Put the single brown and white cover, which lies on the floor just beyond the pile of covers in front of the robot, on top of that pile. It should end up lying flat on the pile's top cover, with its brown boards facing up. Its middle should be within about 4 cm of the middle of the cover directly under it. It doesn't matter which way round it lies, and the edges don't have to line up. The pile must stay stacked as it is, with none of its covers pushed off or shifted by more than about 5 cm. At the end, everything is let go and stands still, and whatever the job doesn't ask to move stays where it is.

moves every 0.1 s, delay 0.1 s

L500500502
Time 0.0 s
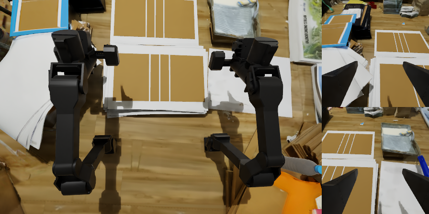C580 R573644327496567574600500505086 L450639324498563578600499504086

L501502508498500499500
L501504517496499498500
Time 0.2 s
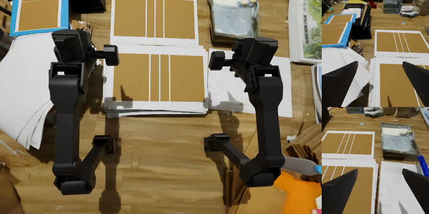C580 R573644327496567574600500505086 L450640325498563577600498504086

L501506526495498497500
L500509533494497497500
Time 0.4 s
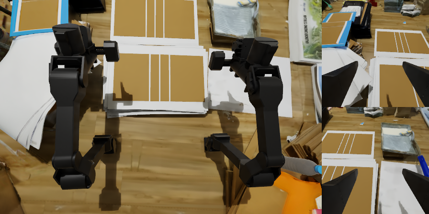C580 R573644327496567574600500505086 L450641330498567575600496506086

L501515539493497497500
L502521545492496496500
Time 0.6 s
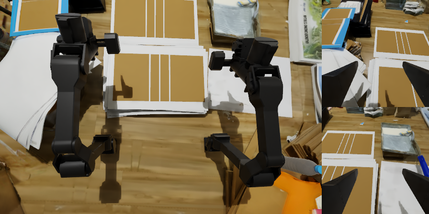C580 R573644327496567574600500505086 L449644338497570571599495509086

L502527548491495496500
L502533549490495496500
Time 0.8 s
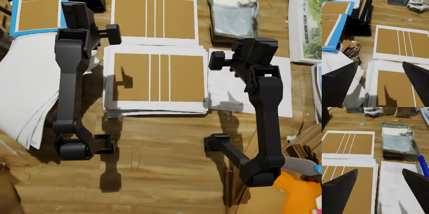C580 R573644327496567574600500505086 L450648345497573568599493512086

L503540549490495496500
L503546547490495496500
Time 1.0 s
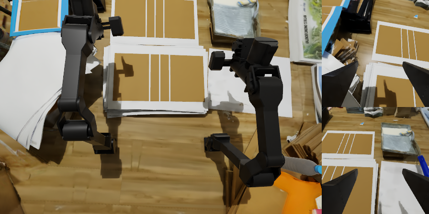C580 R573644327496567574600500505086 L450656354497578562598491516086

L503550544490495497500
L504553539490496497500
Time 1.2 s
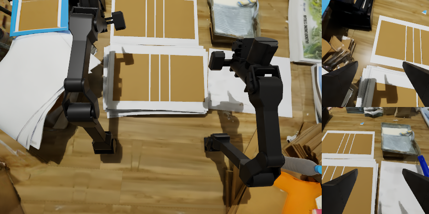C580 R573644327496567574600500505086 L450668366497584555597490521086

L504553534491496497500
L504552528492496498500
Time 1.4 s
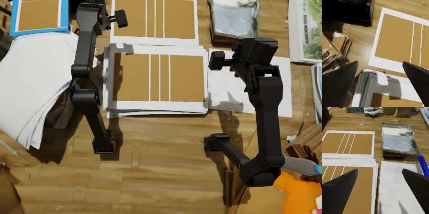C580 R573644327496567574600500505086 L451680372497587549596489525086

L502547522493496499500
L503539516494497499500
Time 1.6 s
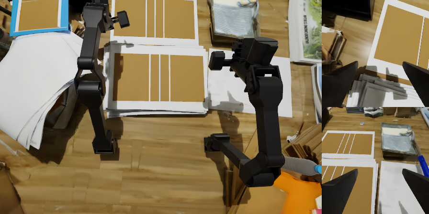C580 R573644327496567574600500505086 L451690377496590544595490528086

L502529511496497499500
L501518506
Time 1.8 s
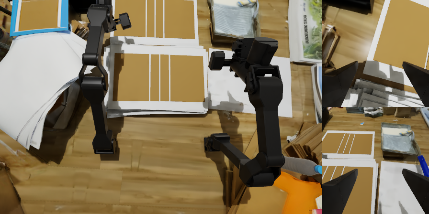C580 R573644327496567574600500505086 L451695378496591541595490530086

L501507502
hold
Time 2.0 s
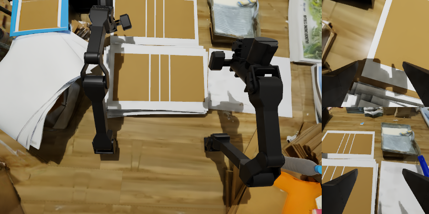C580 R573644327496567574600500505086 L451699379496591540594490532086

hold
hold
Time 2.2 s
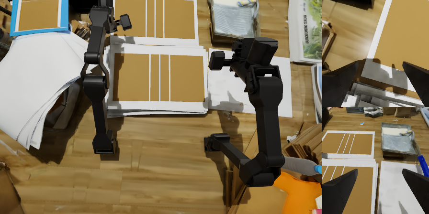C580 R573644327496567574600500505086 L451699379496591540594490532086

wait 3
R500499501
R500499507500498497500
R499499514500495494500
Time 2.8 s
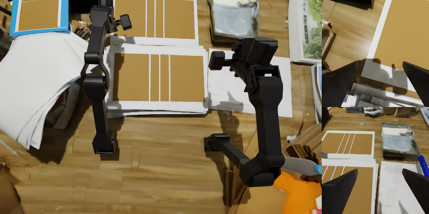C580 R573644328496567574600499506086 L452699379496591540594490531086

R499499521500492491500
R499500527500491489500
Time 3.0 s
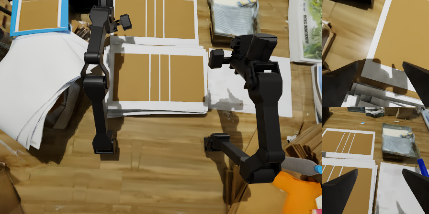C580 R573644330496568574599495510086 L452699379496591540594490531086

R498501534500489487500
R498503539500487485500
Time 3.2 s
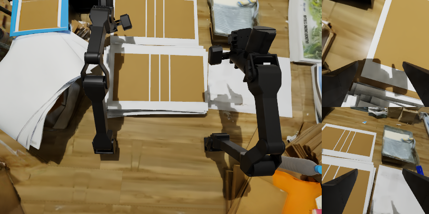C580 R573644336496568573598487517086 L452699379496591540594490531086

R497506544500485483500
R497509547501484482500
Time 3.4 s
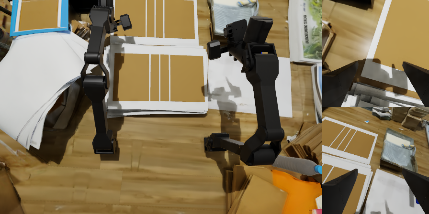C580 R572646347496569573592474529086 L452699379496591540594490531086

R497514550500483480500
R496518551500482480500
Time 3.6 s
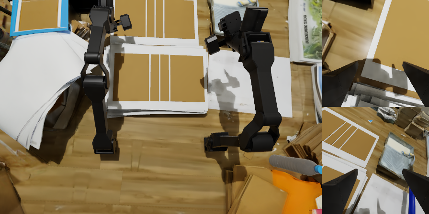C580 R571649357496569572584463540086 L452699379496591540594490531086

R495523552500482480500
R496527551500482479500
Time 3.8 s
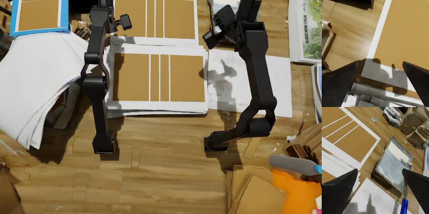C580 R570652364496569572575455548086 L452699379496591540594490531086

R495531550500482479500
R495534547500482480500
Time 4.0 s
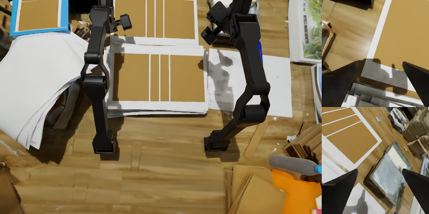C580 R568660377497570571557443559086 L452699379496591540594490531086

R495536544500482480500
R495538539500483481500
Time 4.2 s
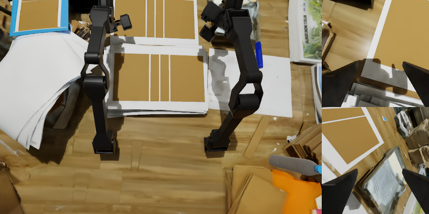C580 R568666383497571571545438564086 L452699379496591540594490531086

R495539535500484483500
R496536531500485484500
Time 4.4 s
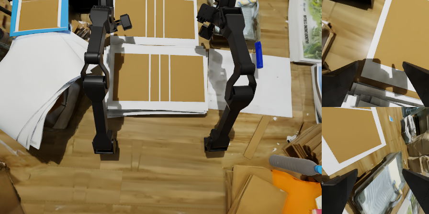C580 R566676392497571570525433570086 L452699379496591540594490531086

R496533526500487486500
R497529520501489488500
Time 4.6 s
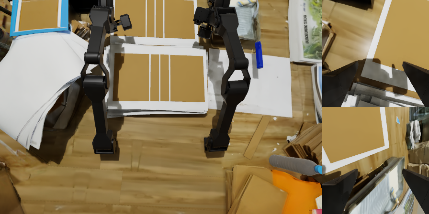C580 R565682396497572570515431571086 L452699379496591540594490531086

R498525516501491491500
R498519511500493493500
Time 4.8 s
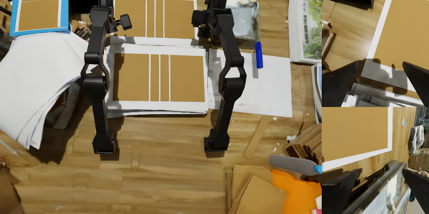C580 R565689401497571570502430572086 L452699379496591540594490531086

R500511506500496496500
R500504503
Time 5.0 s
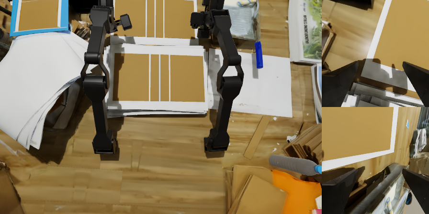C580 R565692402497572570497430572086 L452698379496591540594490531086

hold
hold
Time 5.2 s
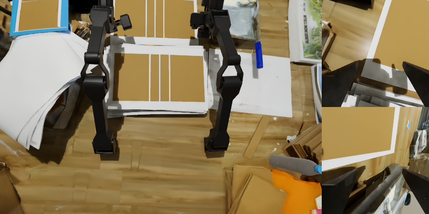C580 R564692402497572570497430571086 L452698379496591540594490531086

hold
hold
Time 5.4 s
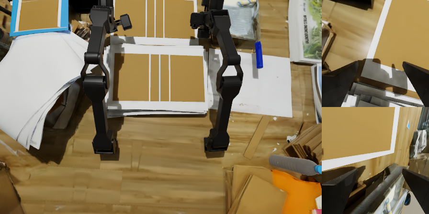C580 R564692402497571570497430571086 L452698379496591540594490531086

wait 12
R502504500 L499504501
R503509500 L500508502
R504512500 L500510502
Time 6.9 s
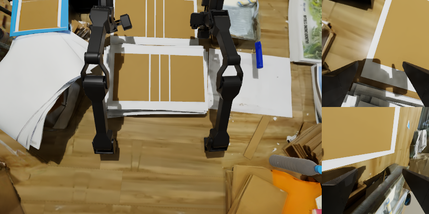C580 R565693402497572570497430571086 L452699379496591541594490531086

R503509500 L500510502
R503508500 L500508502
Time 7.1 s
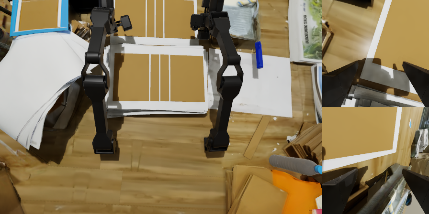C580 R566695402497571570498430571086 L452701380496591541594490531086

R502509500 L500507502
R502507501 L500507501
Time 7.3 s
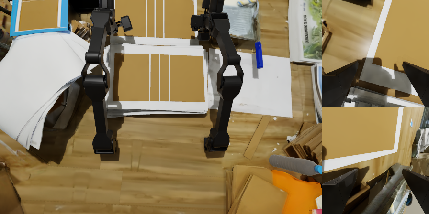C580 R566696402497571570498430571086 L452702380496591541594490531086

R502506501 L500506501
R502506500 L500506501
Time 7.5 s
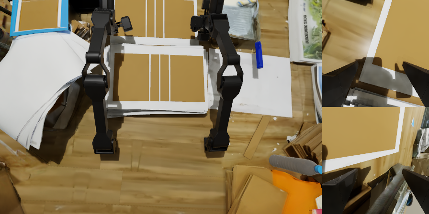C580 R566698402497572570498430571086 L452704380496591541594490531086

R501505500 L500505501
R501504500 L500503501
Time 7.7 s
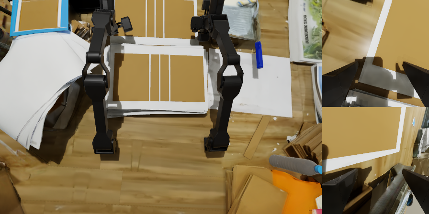C580 R567699402497571570498430571086 L452705380496591541594490531086

R501504500 L500504501
R500504500 L499505500
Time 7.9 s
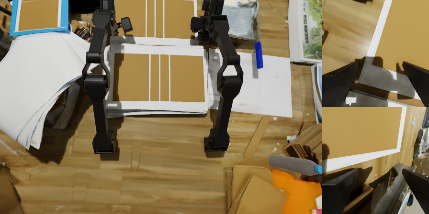C580 R567699402497571570498430571086 L452705381496591541594490531086

R499506500 L500506500
R500506500 L500506500
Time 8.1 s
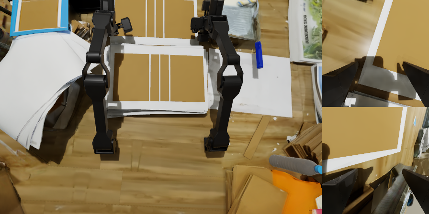C580 R567700402497571570498430571086 L451707380496591540594490532086

R500505500 L500504500
R500505500 L500505500
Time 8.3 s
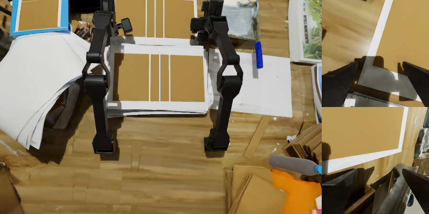C580 R567701402497571570498430571086 L451707380496591541594490532086

R500506500 L500506500
R500506500 L500504500
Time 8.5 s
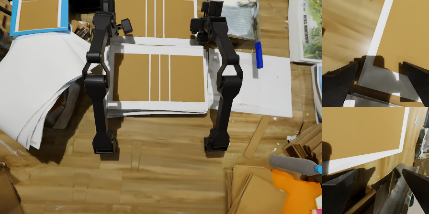C580 R567702402497571570498430571086 L451708380496591541594490532086

R500505500 L500505500
R500503499 L500504500
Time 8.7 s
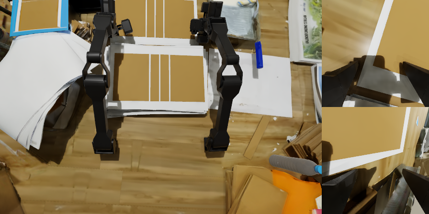C580 R567703402497571570498430571086 L451708380496591541594490532086

R500503499
R500503499
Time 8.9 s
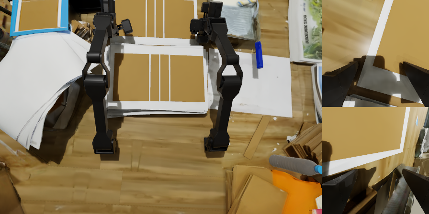C580 R567703402497571570498430571086 L451708380496591541594490532086

R500502499 L500502500
hold
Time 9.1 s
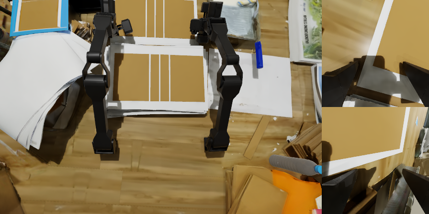C580 R567703402497571570498430571086 L451708381496591541594490532086

R500502500
hold
R500502499
L500502500
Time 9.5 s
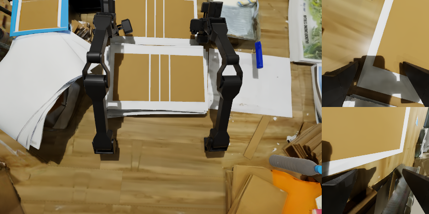C580 R567703402497571570497430571086 L451708381496591541594490532086

hold
hold
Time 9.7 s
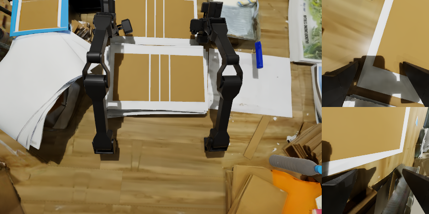C580 R567703402497571570497429571086 L451709381496591541594490532086

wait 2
R498500500 L502501499
R496500500500499501500 L504501499
R494501500499498502500 L505501500
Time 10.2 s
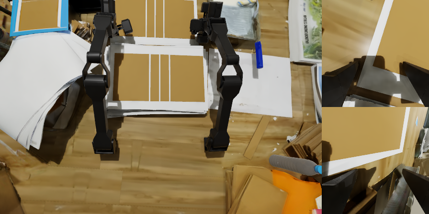C580 R567703402497571570497429571086 L451709381495591541594491532086

R494501500499498502500 L504501500
R492501500500498502500 L505500500
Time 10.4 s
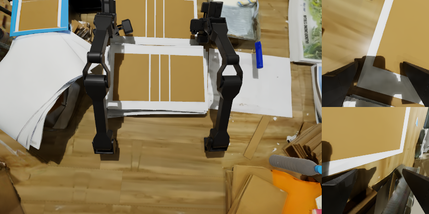C580 R566703402495571570497430571086 L452709381494591541594491532086

R492500500500498503500 L505501500
R492501500500498503500 L506501500
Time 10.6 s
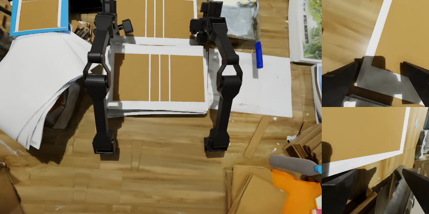C580 R566703402494571570497430571086 L452709381494591541594491532087

R491501500500498503500 L506501499
R491501500500498502500 L506501499
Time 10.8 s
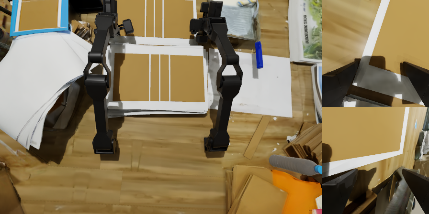C580 R565703402493571570498430571086 L452709381494591541594492532087

R489501500500497503500 L508501500
R490497499500497502500 L507501500
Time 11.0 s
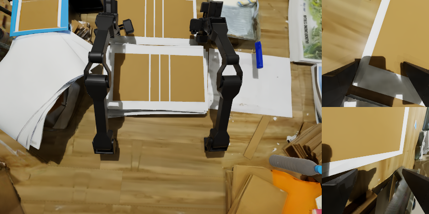C580 R565703403493571570498430571086 L452709381493591541594492533088

R492495499 L506501499
R490496502 L506501499
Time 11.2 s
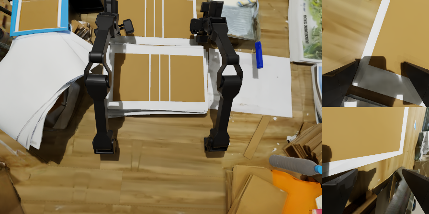C580 R565703402492571570498430571086 L452709381493591541594493533088

R491497505 L507501499
R491497506 L506500500
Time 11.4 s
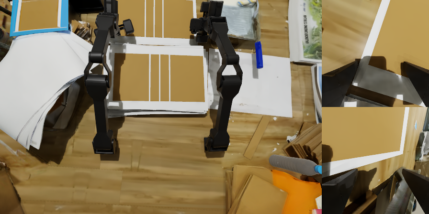C580 R565703403492572569498430572086 L452709381493591541594493533088

R491496506 L507501500
R492492503501498502500 L507494500
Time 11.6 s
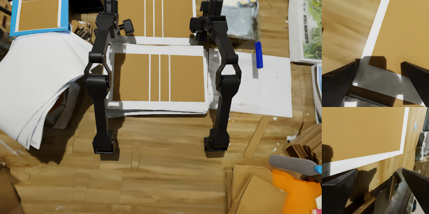C580 R565703404492572569498431572086 L452709381492591541594493533088

R493487501502497502500 L507489500
R493483500503497503500 L507486500501500499500
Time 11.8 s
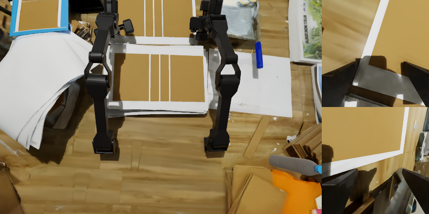C580 R565702405491572569498430572086 L452708381492591540594493533088

R492481500503497503500 L507483501
R492483499502497503500 L506483501
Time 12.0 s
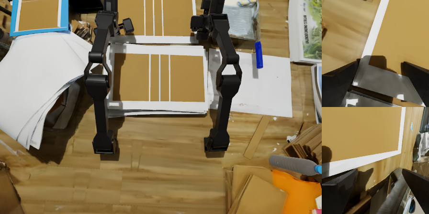C580 R565699405489570570499429570086 L452705381492591540594493534088

R492484499502497503500 L507482501
R492480497502497502500 L507482498501501499500
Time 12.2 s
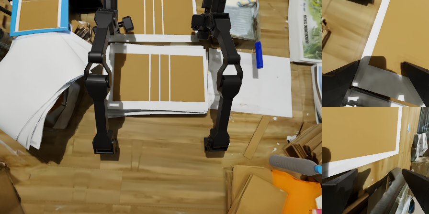C580 R565697405488570571499429570086 L452703381492591540594493535088

R493478495 L508480496
R493477494 L507479494501501499500
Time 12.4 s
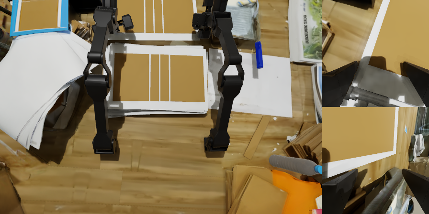C580 R565693404487569571499428570086 L452699380491591541594493534088

R492477494 L507478494
R492483493500498501500 L508483491500501498500
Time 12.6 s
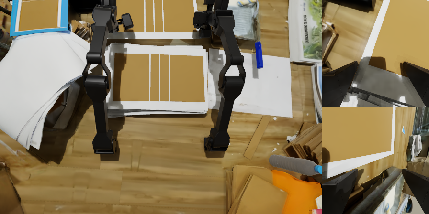C580 R565690403487569571499428570086 L452696379491591541594493535088

R493487493499497501500 L509489488498500498500
R494493493498497501500 L510494488497500498500
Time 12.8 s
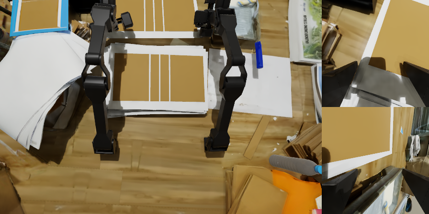C580 R565687402487570571498429570086 L453693377491591540593493535088

R494492494499497501500 L510494489498500498500
R494491495 L509494491
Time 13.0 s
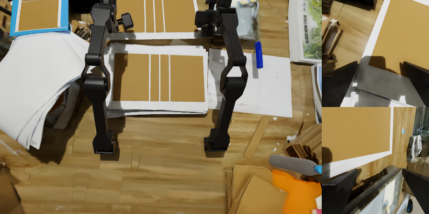C580 R565687400486571569498430572086 L453693375492592538593493536088

R493492495499497501500 L509494492499501498500
R493493495 L508495492
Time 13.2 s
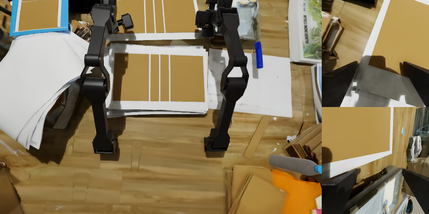C580 R566686399486572568497431572086 L454692373492592537593494537088

R493493496 L509495493
R493494497500498501500 L509495494500500499500
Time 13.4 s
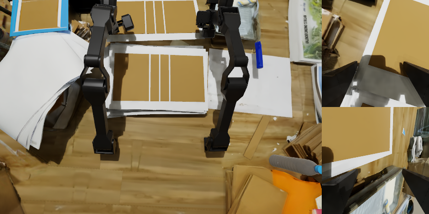C580 R566685399485572567497432573086 L454691371492593536593494537088

R493493497500497501500 L508495494
R493493497 L507495496
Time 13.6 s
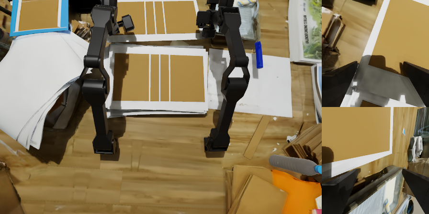C580 R566685398485573567496432573086 L455690370491593536592494538088

R492494497 L508496496500501498500
R492495497500498501500 L509496497
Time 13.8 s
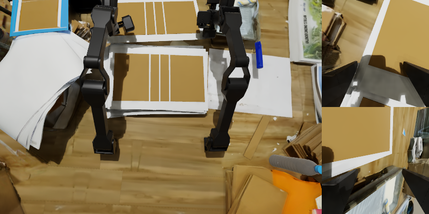C580 R566684397485573567496432573086 L455690369491593536592494538088

R493495498 L508496496
R493494498 L508497496499501498500
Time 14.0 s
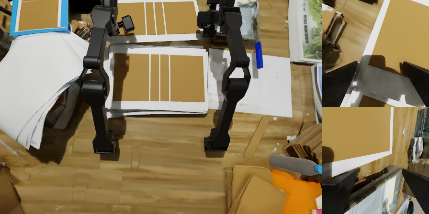C580 R566684397485573566496432574086 L455690369491593536592494538088

R492495498500497501500 L508496496
R492494497 L508495497
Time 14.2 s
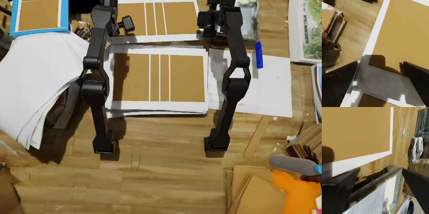C580 R567684397485574566496433574086 L455689368492593535592494539088

R492494497 L508496496
R493495497 L508496496
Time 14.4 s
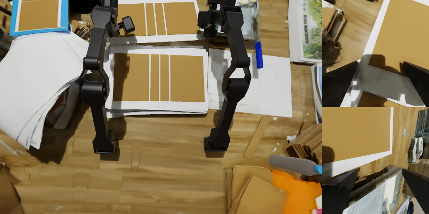C580 R567683396484574566495433574086 L455689367492594534592494539088

R492495498500498501500 L508496496
R492494498 L508496496500501499500
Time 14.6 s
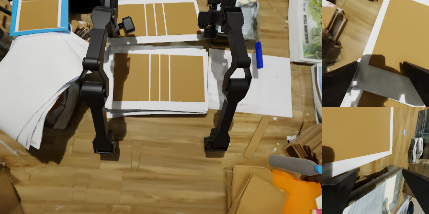C580 R567683396484574565495433574086 L456689366492593535592494539088

R493494497500498501500 L507496496499500499500
R493496498 L507496498
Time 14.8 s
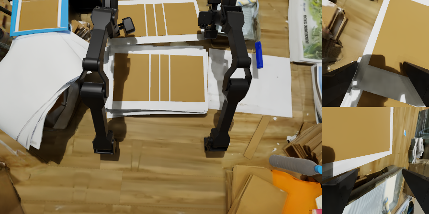C580 R567683395484574565495434575086 L456688365491594534592494539088

R493495499 L508496500
R492496500 L507497501
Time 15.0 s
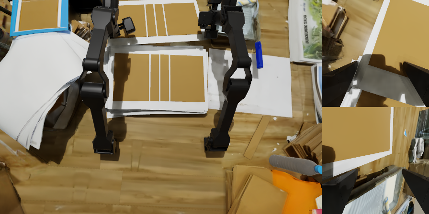C580 R567683395484575565494434575086 L456688365491594533592494540088

R492496500 L507498501
R492495500 L507497501
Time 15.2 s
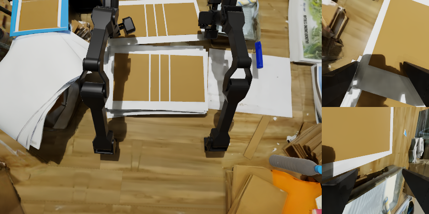C580 R567682395484575565494434575086 L456688365491594533592494540088

R491496499 L507497500
R492496500 L507498501
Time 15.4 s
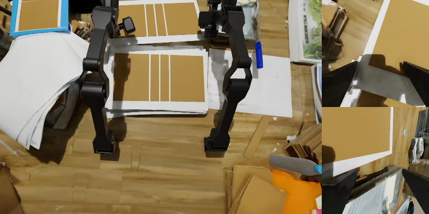C580 R567683395484575565494434575086 L456688365491594533592495540088

R492497500 L507499500
R492495500 L507497501
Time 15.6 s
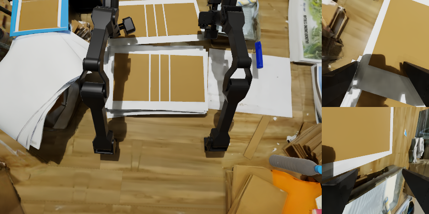C580 R567683395484575565494434575086 L456688365491594533592495540088

R492496499 L507497500
R492496500 L506497500
R492496500 L507498500
R492496500 L506498501
R492495500 L507498501
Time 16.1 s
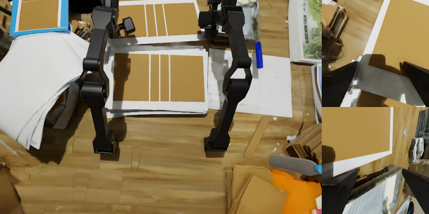C580 R567682395484575565494434575086 L456688365491594533592495540088

R492497500 L507497501
R492496500 L507497500
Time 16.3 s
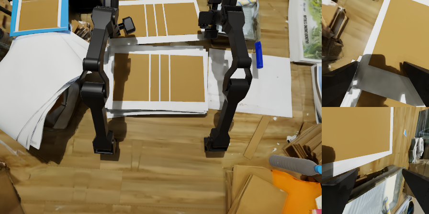C580 R567682395484575565494434575086 L456688365491594533592495540088

R492496500 L507498500
R492496499 L506498500
R492495499 L507497501
R492496500 L507497500
R492496500 L507497501
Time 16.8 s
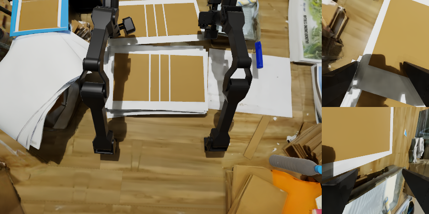C580 R567683395484575565494434575086 L456688365491594533592495540088

R492496500 L506498500
R492496500 L507497500
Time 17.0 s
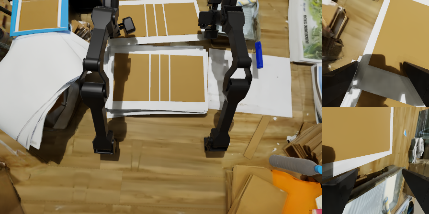C580 R567682395484575565494434575086 L456688365491594533592495540088

R492496500 L507498500
R492495500 L507498501
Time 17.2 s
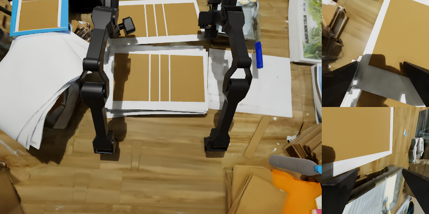C580 R567682395484575565494434575086 L456688365491594533592495540088

R492497499 L507497501
R492496500 L507497501
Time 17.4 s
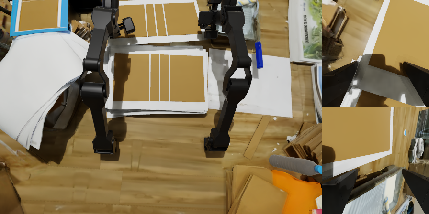C580 R567682395484575565494434575086 L456688365491594533592495540088

R492496500 L507498500
R492495500 L507499500
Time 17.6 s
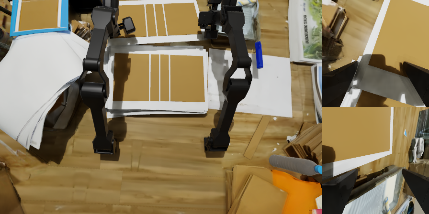C580 R567682395484575565494434575086 L456688365491594533592494540088

R492496499 L506498500
R491497500 L506497500
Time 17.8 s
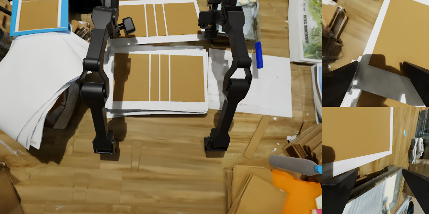C580 R567682395484575565494434575086 L456688365491594533592495540088

R492497500 L507497501
R492496500 L507498500
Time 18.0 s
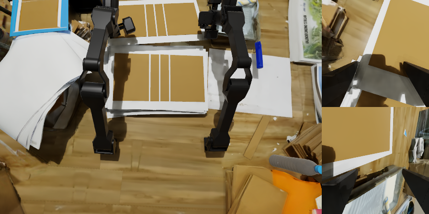C580 R567682395484575565494434575086 L456688365491594533592495540088

R492496499 L506497500
R492496500 L507498501
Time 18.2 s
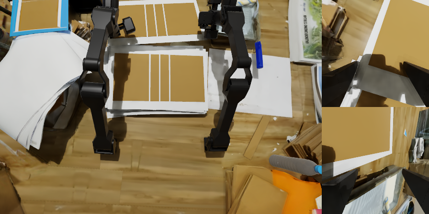C580 R567683395484575565494434575086 L456688365491594533592495540088

R492496500 L506497501
R492495500 L507497501
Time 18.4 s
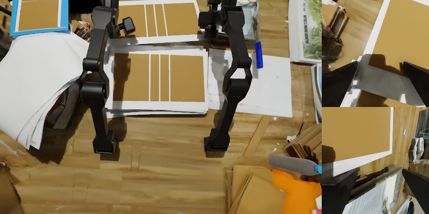C580 R567682395484575565494434575086 L456688365491594533592494540088

R492496500 L507498501
R492496500 L507497500
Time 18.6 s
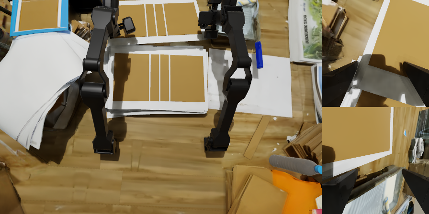C580 R567682395484575565494434575086 L456688365491594533592495540088

R494496495499497501500 L508497495
R495497491497496501500 L511497489
R496495489497496502500 L512496486500501498500
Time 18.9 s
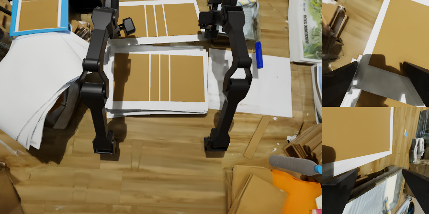C580 R567683394484576563494435576086 L457688363491594533592495540088

R496495489497496502500 L511496486
R496496489496496502500 L511495487499501498500
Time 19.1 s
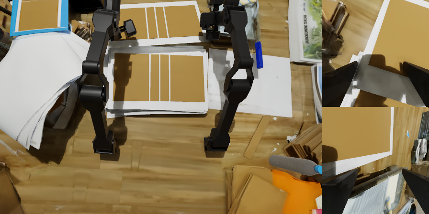C580 R568682392482577561493437578086 L458687360491594533591494540088

R496496488496496501500 L512497486
R496495489497496501500 L512496486499500498500
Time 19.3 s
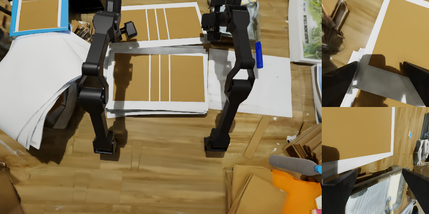C580 R569682389481579558491440580086 L459687357492594532591495540088

R495496489497496502500 L512496486
R495497493498497502500 L509497493
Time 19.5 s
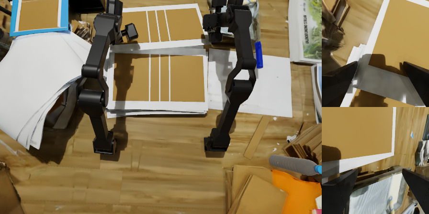C580 R570682388481580556490441581086 L460686355491595531591495541088

R496497493498498501500 L510497492
R497496491498498501500 L513497490500501497500
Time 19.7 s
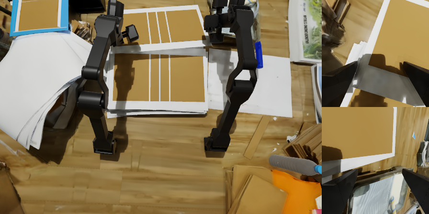C580 R571682386480581554490443582086 L460686353491595531591495541088

R498497489497497501500 L514498487
R500497490497497501500 L514497487
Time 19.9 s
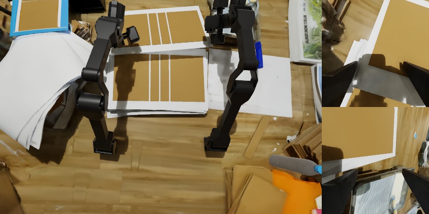C580 R572681385480583553489445583086 L462686351492595530591495542088

R499498490497497500500 L514497487499501498500
R498497489497497500500 L514496488
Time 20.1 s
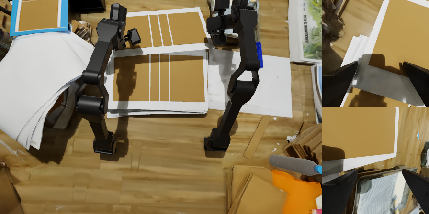C580 R573682382480584550488447584086 L464686348492595530591494542088

R498497489497497501500 L514496488
R498497489497498501500 L514497487500501498500
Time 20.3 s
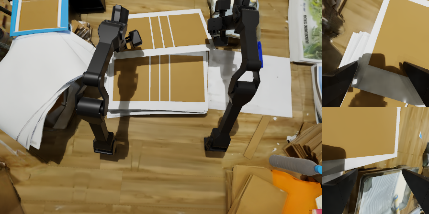C580 R574681381480585548487449585086 L465685346492595529591495542088

R496497493 L511497492
R496498493498498501500 L510498492
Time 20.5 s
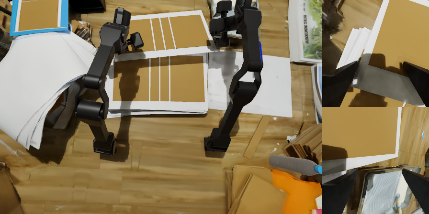C580 R576681378480587546487451586086 L467685343492596528591495542088

R496498490498497501500 L510498490
R497499487497497500500 L511498487500501498500
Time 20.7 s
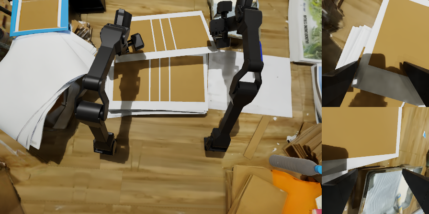C580 R577681377480587545486452587086 L467685341492596528591495542088

R497498487497498500500 L512498486
R497498488497498501500 L511498486499501498500
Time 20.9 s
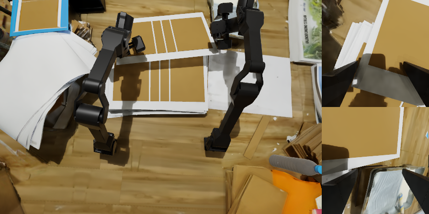C580 R577682375481588543484454588086 L469685338492596528590495542088

R498499487497498501500 L512498486
R497499487497498501500 L511498487
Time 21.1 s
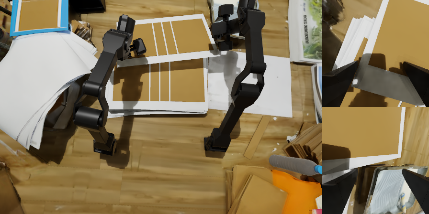C580 R578682372481589540484457589086 L470685336493596527590495542088

R497499487497498501500 L511498486500500498500
R495498492 L509498492
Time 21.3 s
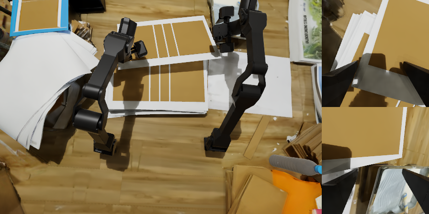C580 R579682370481590538483459590086 L471685333492596527590495543088

R494498491 L507498491
R493499487 L506498488
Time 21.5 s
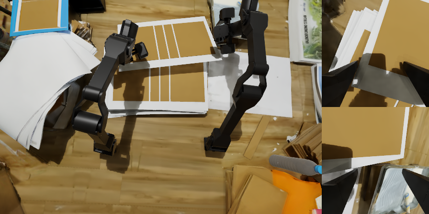C580 R580682368481591537483459590086 L471685331492596526590495543088

R493498484 L506499485500502498500
R493499484 L506499486
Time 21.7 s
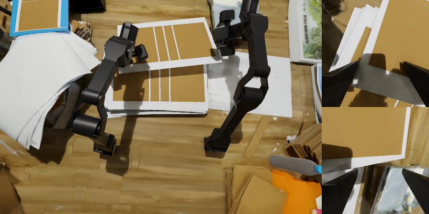C580 R580682365481591538483459590086 L471685328492596526590495543088

R494498485499499501500 L506499486499501498500
R494499485 L506499485
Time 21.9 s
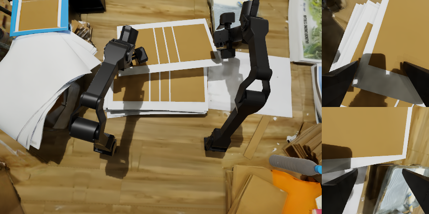C580 R580682363481591537483460590086 L471685326493596526590495543088

R494498485 L506498485
R494499486 L506499487500501498500
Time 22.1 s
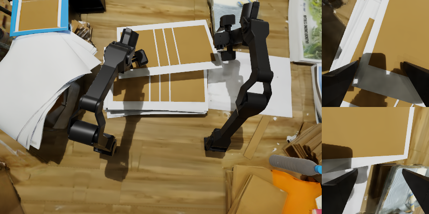C580 R580682360482591537483460590086 L471685323493597525590496543088

R493499486 L505499489500502497500
R492499485 L504500488500502497500
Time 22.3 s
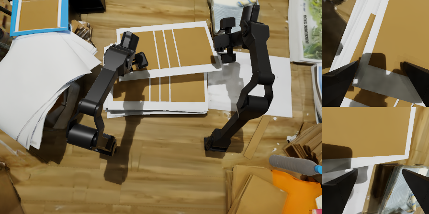C580 R580682357482591537483460590086 L472685320493597525590496543088

R492501485 L503500488
R492500485 L503500488
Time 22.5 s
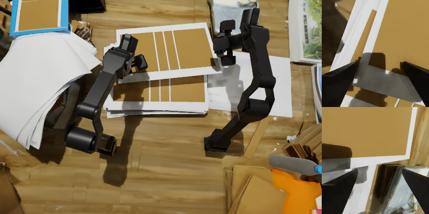C580 R580683353482591537483460590086 L471686317494597524591495542088

R493500485500500502500 L503500488500502498500
R493500485 L504500489500502498500
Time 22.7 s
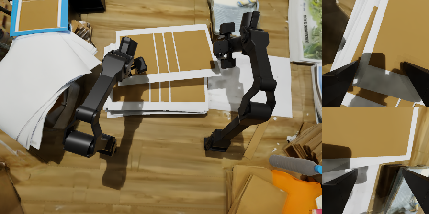C580 R580683350482591537483460590086 L471686315494597524591495542088

R493500486 L503500489
R493501485 L503500488500502498500
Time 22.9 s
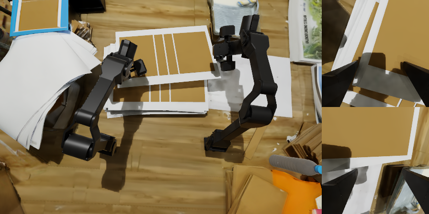C580 R580683348482591537484460590086 L471686313494597524591496541088

R493500490 L504499493
R493499490500500502500 L504499494
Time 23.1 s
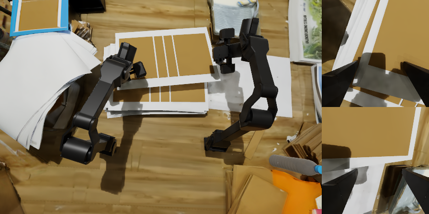C580 R579684345482591537484461590086 L470687310494597523591495541088

R492499488 L503499492500502498500
R492500485 L502500489500502498500
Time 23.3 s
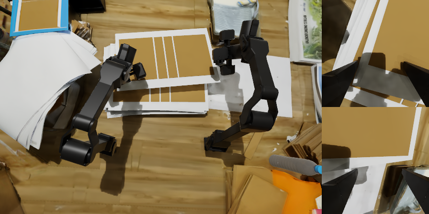C580 R579684343483591537485461591086 L470687309494597523591496541088

R492500485499500501500 L501500490500503498500
R492500485 L502500490500503498500
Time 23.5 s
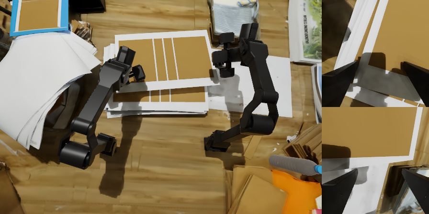C580 R579684341483592536485461591086 L469687307495597523592496540088

R492500485 L501500490500502498500
R493501484500500502500 L501500490500502498500
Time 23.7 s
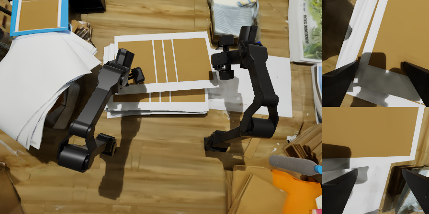C580 R578684338484592536485462591086 L469687305495597523592496539088

R492501485 L502500490500502497500
R493500491 L503498494501502497500
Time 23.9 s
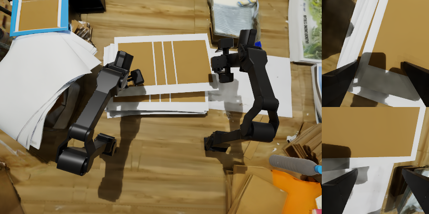C580 R578685335484592536486462591086 L468688303496597522592496538088

R493499491501501502500 L502498495
R492499488 L501499494501502498500
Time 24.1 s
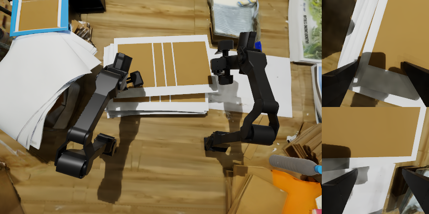C580 R578685333484592536486462591086 L468688301496597522593495538088

R491500485500501501500 L499500492
R491500486 L499500493500503498500
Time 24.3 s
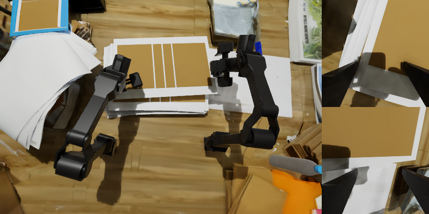C580 R577685330484592537487461591086 L467688300496597522593495537088

R491500486500501502500 L499500493500503498500
R491500485 L500499492500503498500
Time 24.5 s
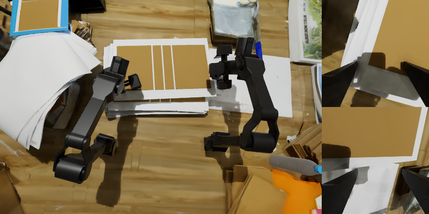C580 R576686327485592536488462592086 L466688298497597522593495536088

R492500485500501502500 L500500492500503498500
R492500486 L500500492500502498500
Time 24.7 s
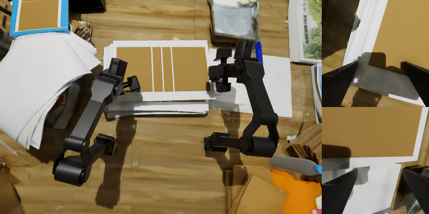C580 R576686323486592536489462592086 L465689296497598522594495535088

R492499491 L502499495
R493501493 L502500496
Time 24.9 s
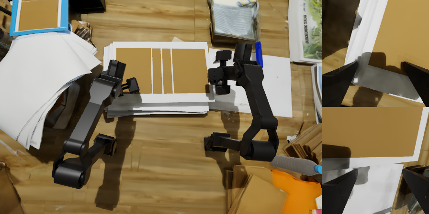C580 R575686322486592536490463592086 L464689295497598522594495534088

R492502492500500502500 L502502495
R492503491 L501503495501502498500
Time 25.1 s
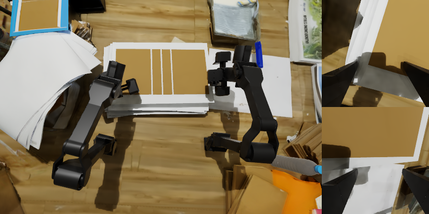C580 R575687320486592536490463592086 L464689294497598522594495534088

R492503493 L502503495500502498500
R492503493 L502502496500502498500
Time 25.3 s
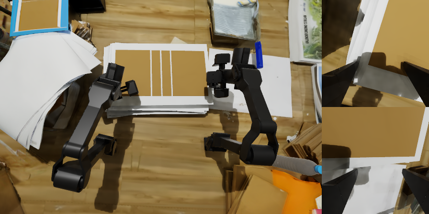C580 R574688318486592536491463592086 L463690293497598522594495533088

R493502494 L502501496
R493501494 L503501496
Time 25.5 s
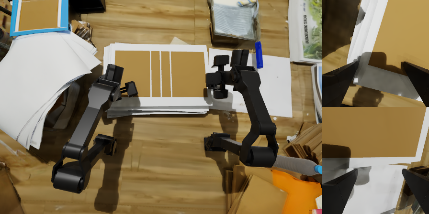C580 R574689317486592536491463592086 L462691292497598521594495533088

R493501495 L503501497
R493501496 L503501498
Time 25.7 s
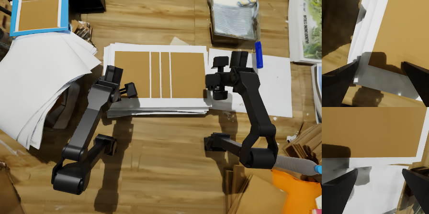C580 R573689316486592536491463592086 L462692291497598521594495533088

R494502496500500502500 L503500499501501498500
R494501496 L503500498
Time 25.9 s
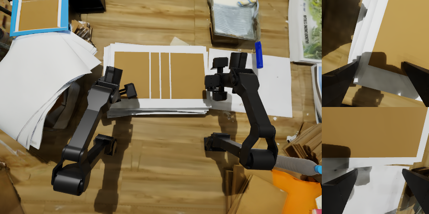C580 R573690315487592536491463592086 L462692290497598521594496533088

R494500496 L503500498501502497500
R494500496 L503501498501502498500
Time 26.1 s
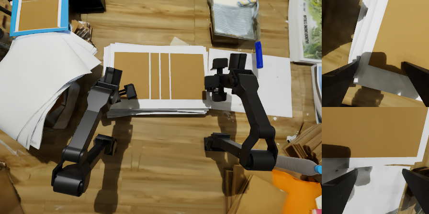C580 R573690314487592536491463593086 L461693290498598521594495533088

R494500496 L503500498
R494501496 L503501498
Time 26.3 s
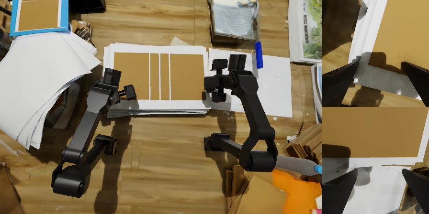C580 R573690314487592536491463593086 L461693289498598521595495531088

R493500496 L503500498
R493501496 L503500498
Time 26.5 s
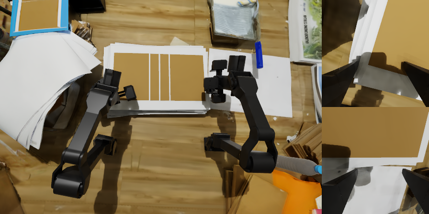C580 R572691313487592536491463592086 L461693289498598521595495532088

R494500496501500502500 L503501498
R494500497 L503500498
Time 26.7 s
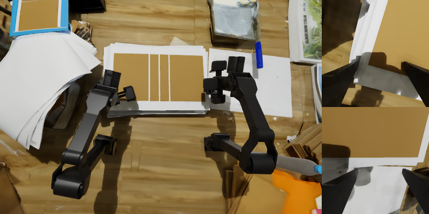C580 R572691312487592536491463592086 L460694288498598521595495532088

R494500498 L504499500
R495499500 L505498500
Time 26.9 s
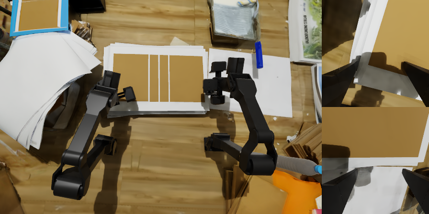C580 R572691312487592536492462592086 L460694288498598521595495532088

R495498500 L505498501
R495499499 L505498501501501497500
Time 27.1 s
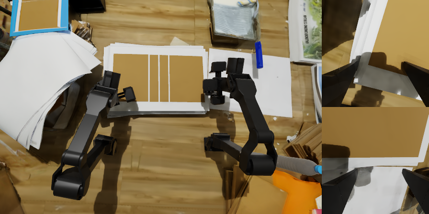C580 R572691312487592536492462592086 L460694287498598521595495532088

R495498500 L505498501
R495498500 L504498501
R495498500 L505497501
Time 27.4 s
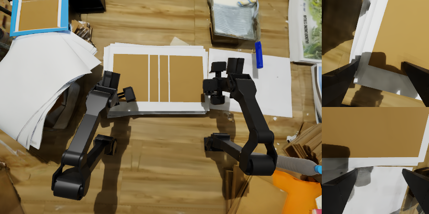C580 R572691312487592536492462592086 L460694287498598521595495532088

R495498500 L505497501
R501498501 L498498501
R507498501 L492498502
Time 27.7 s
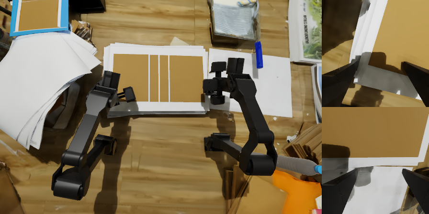C580 R572691312486592536492462592086 L460694288499598521594494532088

R506499500 L493498501
R505475495 L496475495
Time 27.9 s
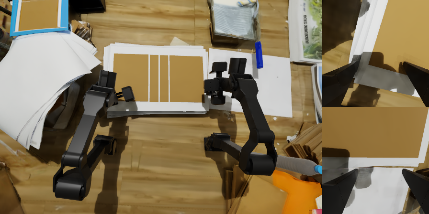C580 R572691311482592535493463593086 L460694288504597522595490530087

R504451489 L496453488
R502440484 L498441483
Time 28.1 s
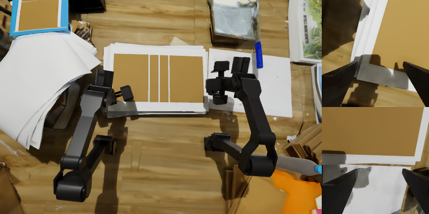C580 R573686310483592536492463592086 L459688287504597523595490530087

R501442481 L499443480
R500465489 L500465489
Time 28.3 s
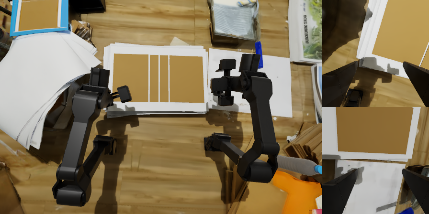C580 R574671306483592535492463593086 L459674283504597522595490530087

R500488496 L500488496
hold
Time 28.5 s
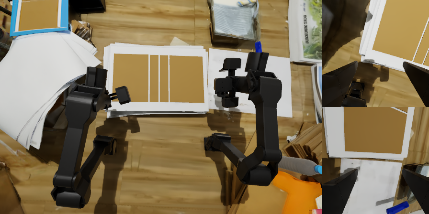C580 R574668305483592536493463592086 L459671281503597522595490530087

hold
hold
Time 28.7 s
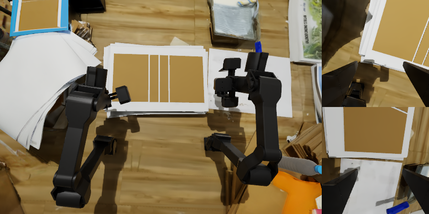C580 R574668305483592536493463593086 L459671282503597522595490530087

hold
hold
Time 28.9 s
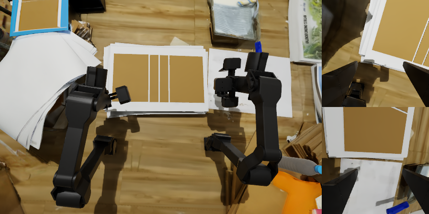C580 R574668305483592536492463592086 L459671282503597522595490530087

hold
hold
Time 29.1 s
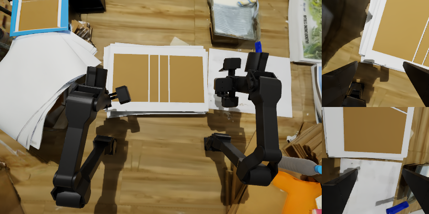C580 R574668305483592536492462592086 L459671282503597522595490530087

hold
hold
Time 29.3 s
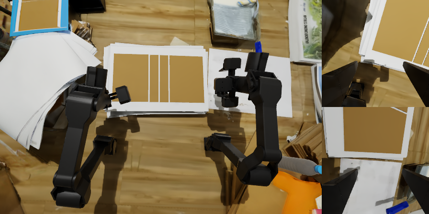C580 R574668305483592536492462592086 L459671282503597522595490530087

hold
hold
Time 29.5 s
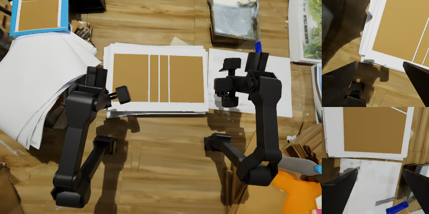C580 R574668305483592536492462592086 L459671282503597522595490530087

hold
hold
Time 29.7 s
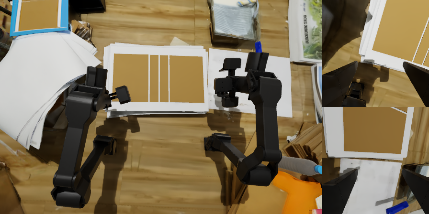C580 R574668305483592536492462592086 L459671282503597522595490530087

done
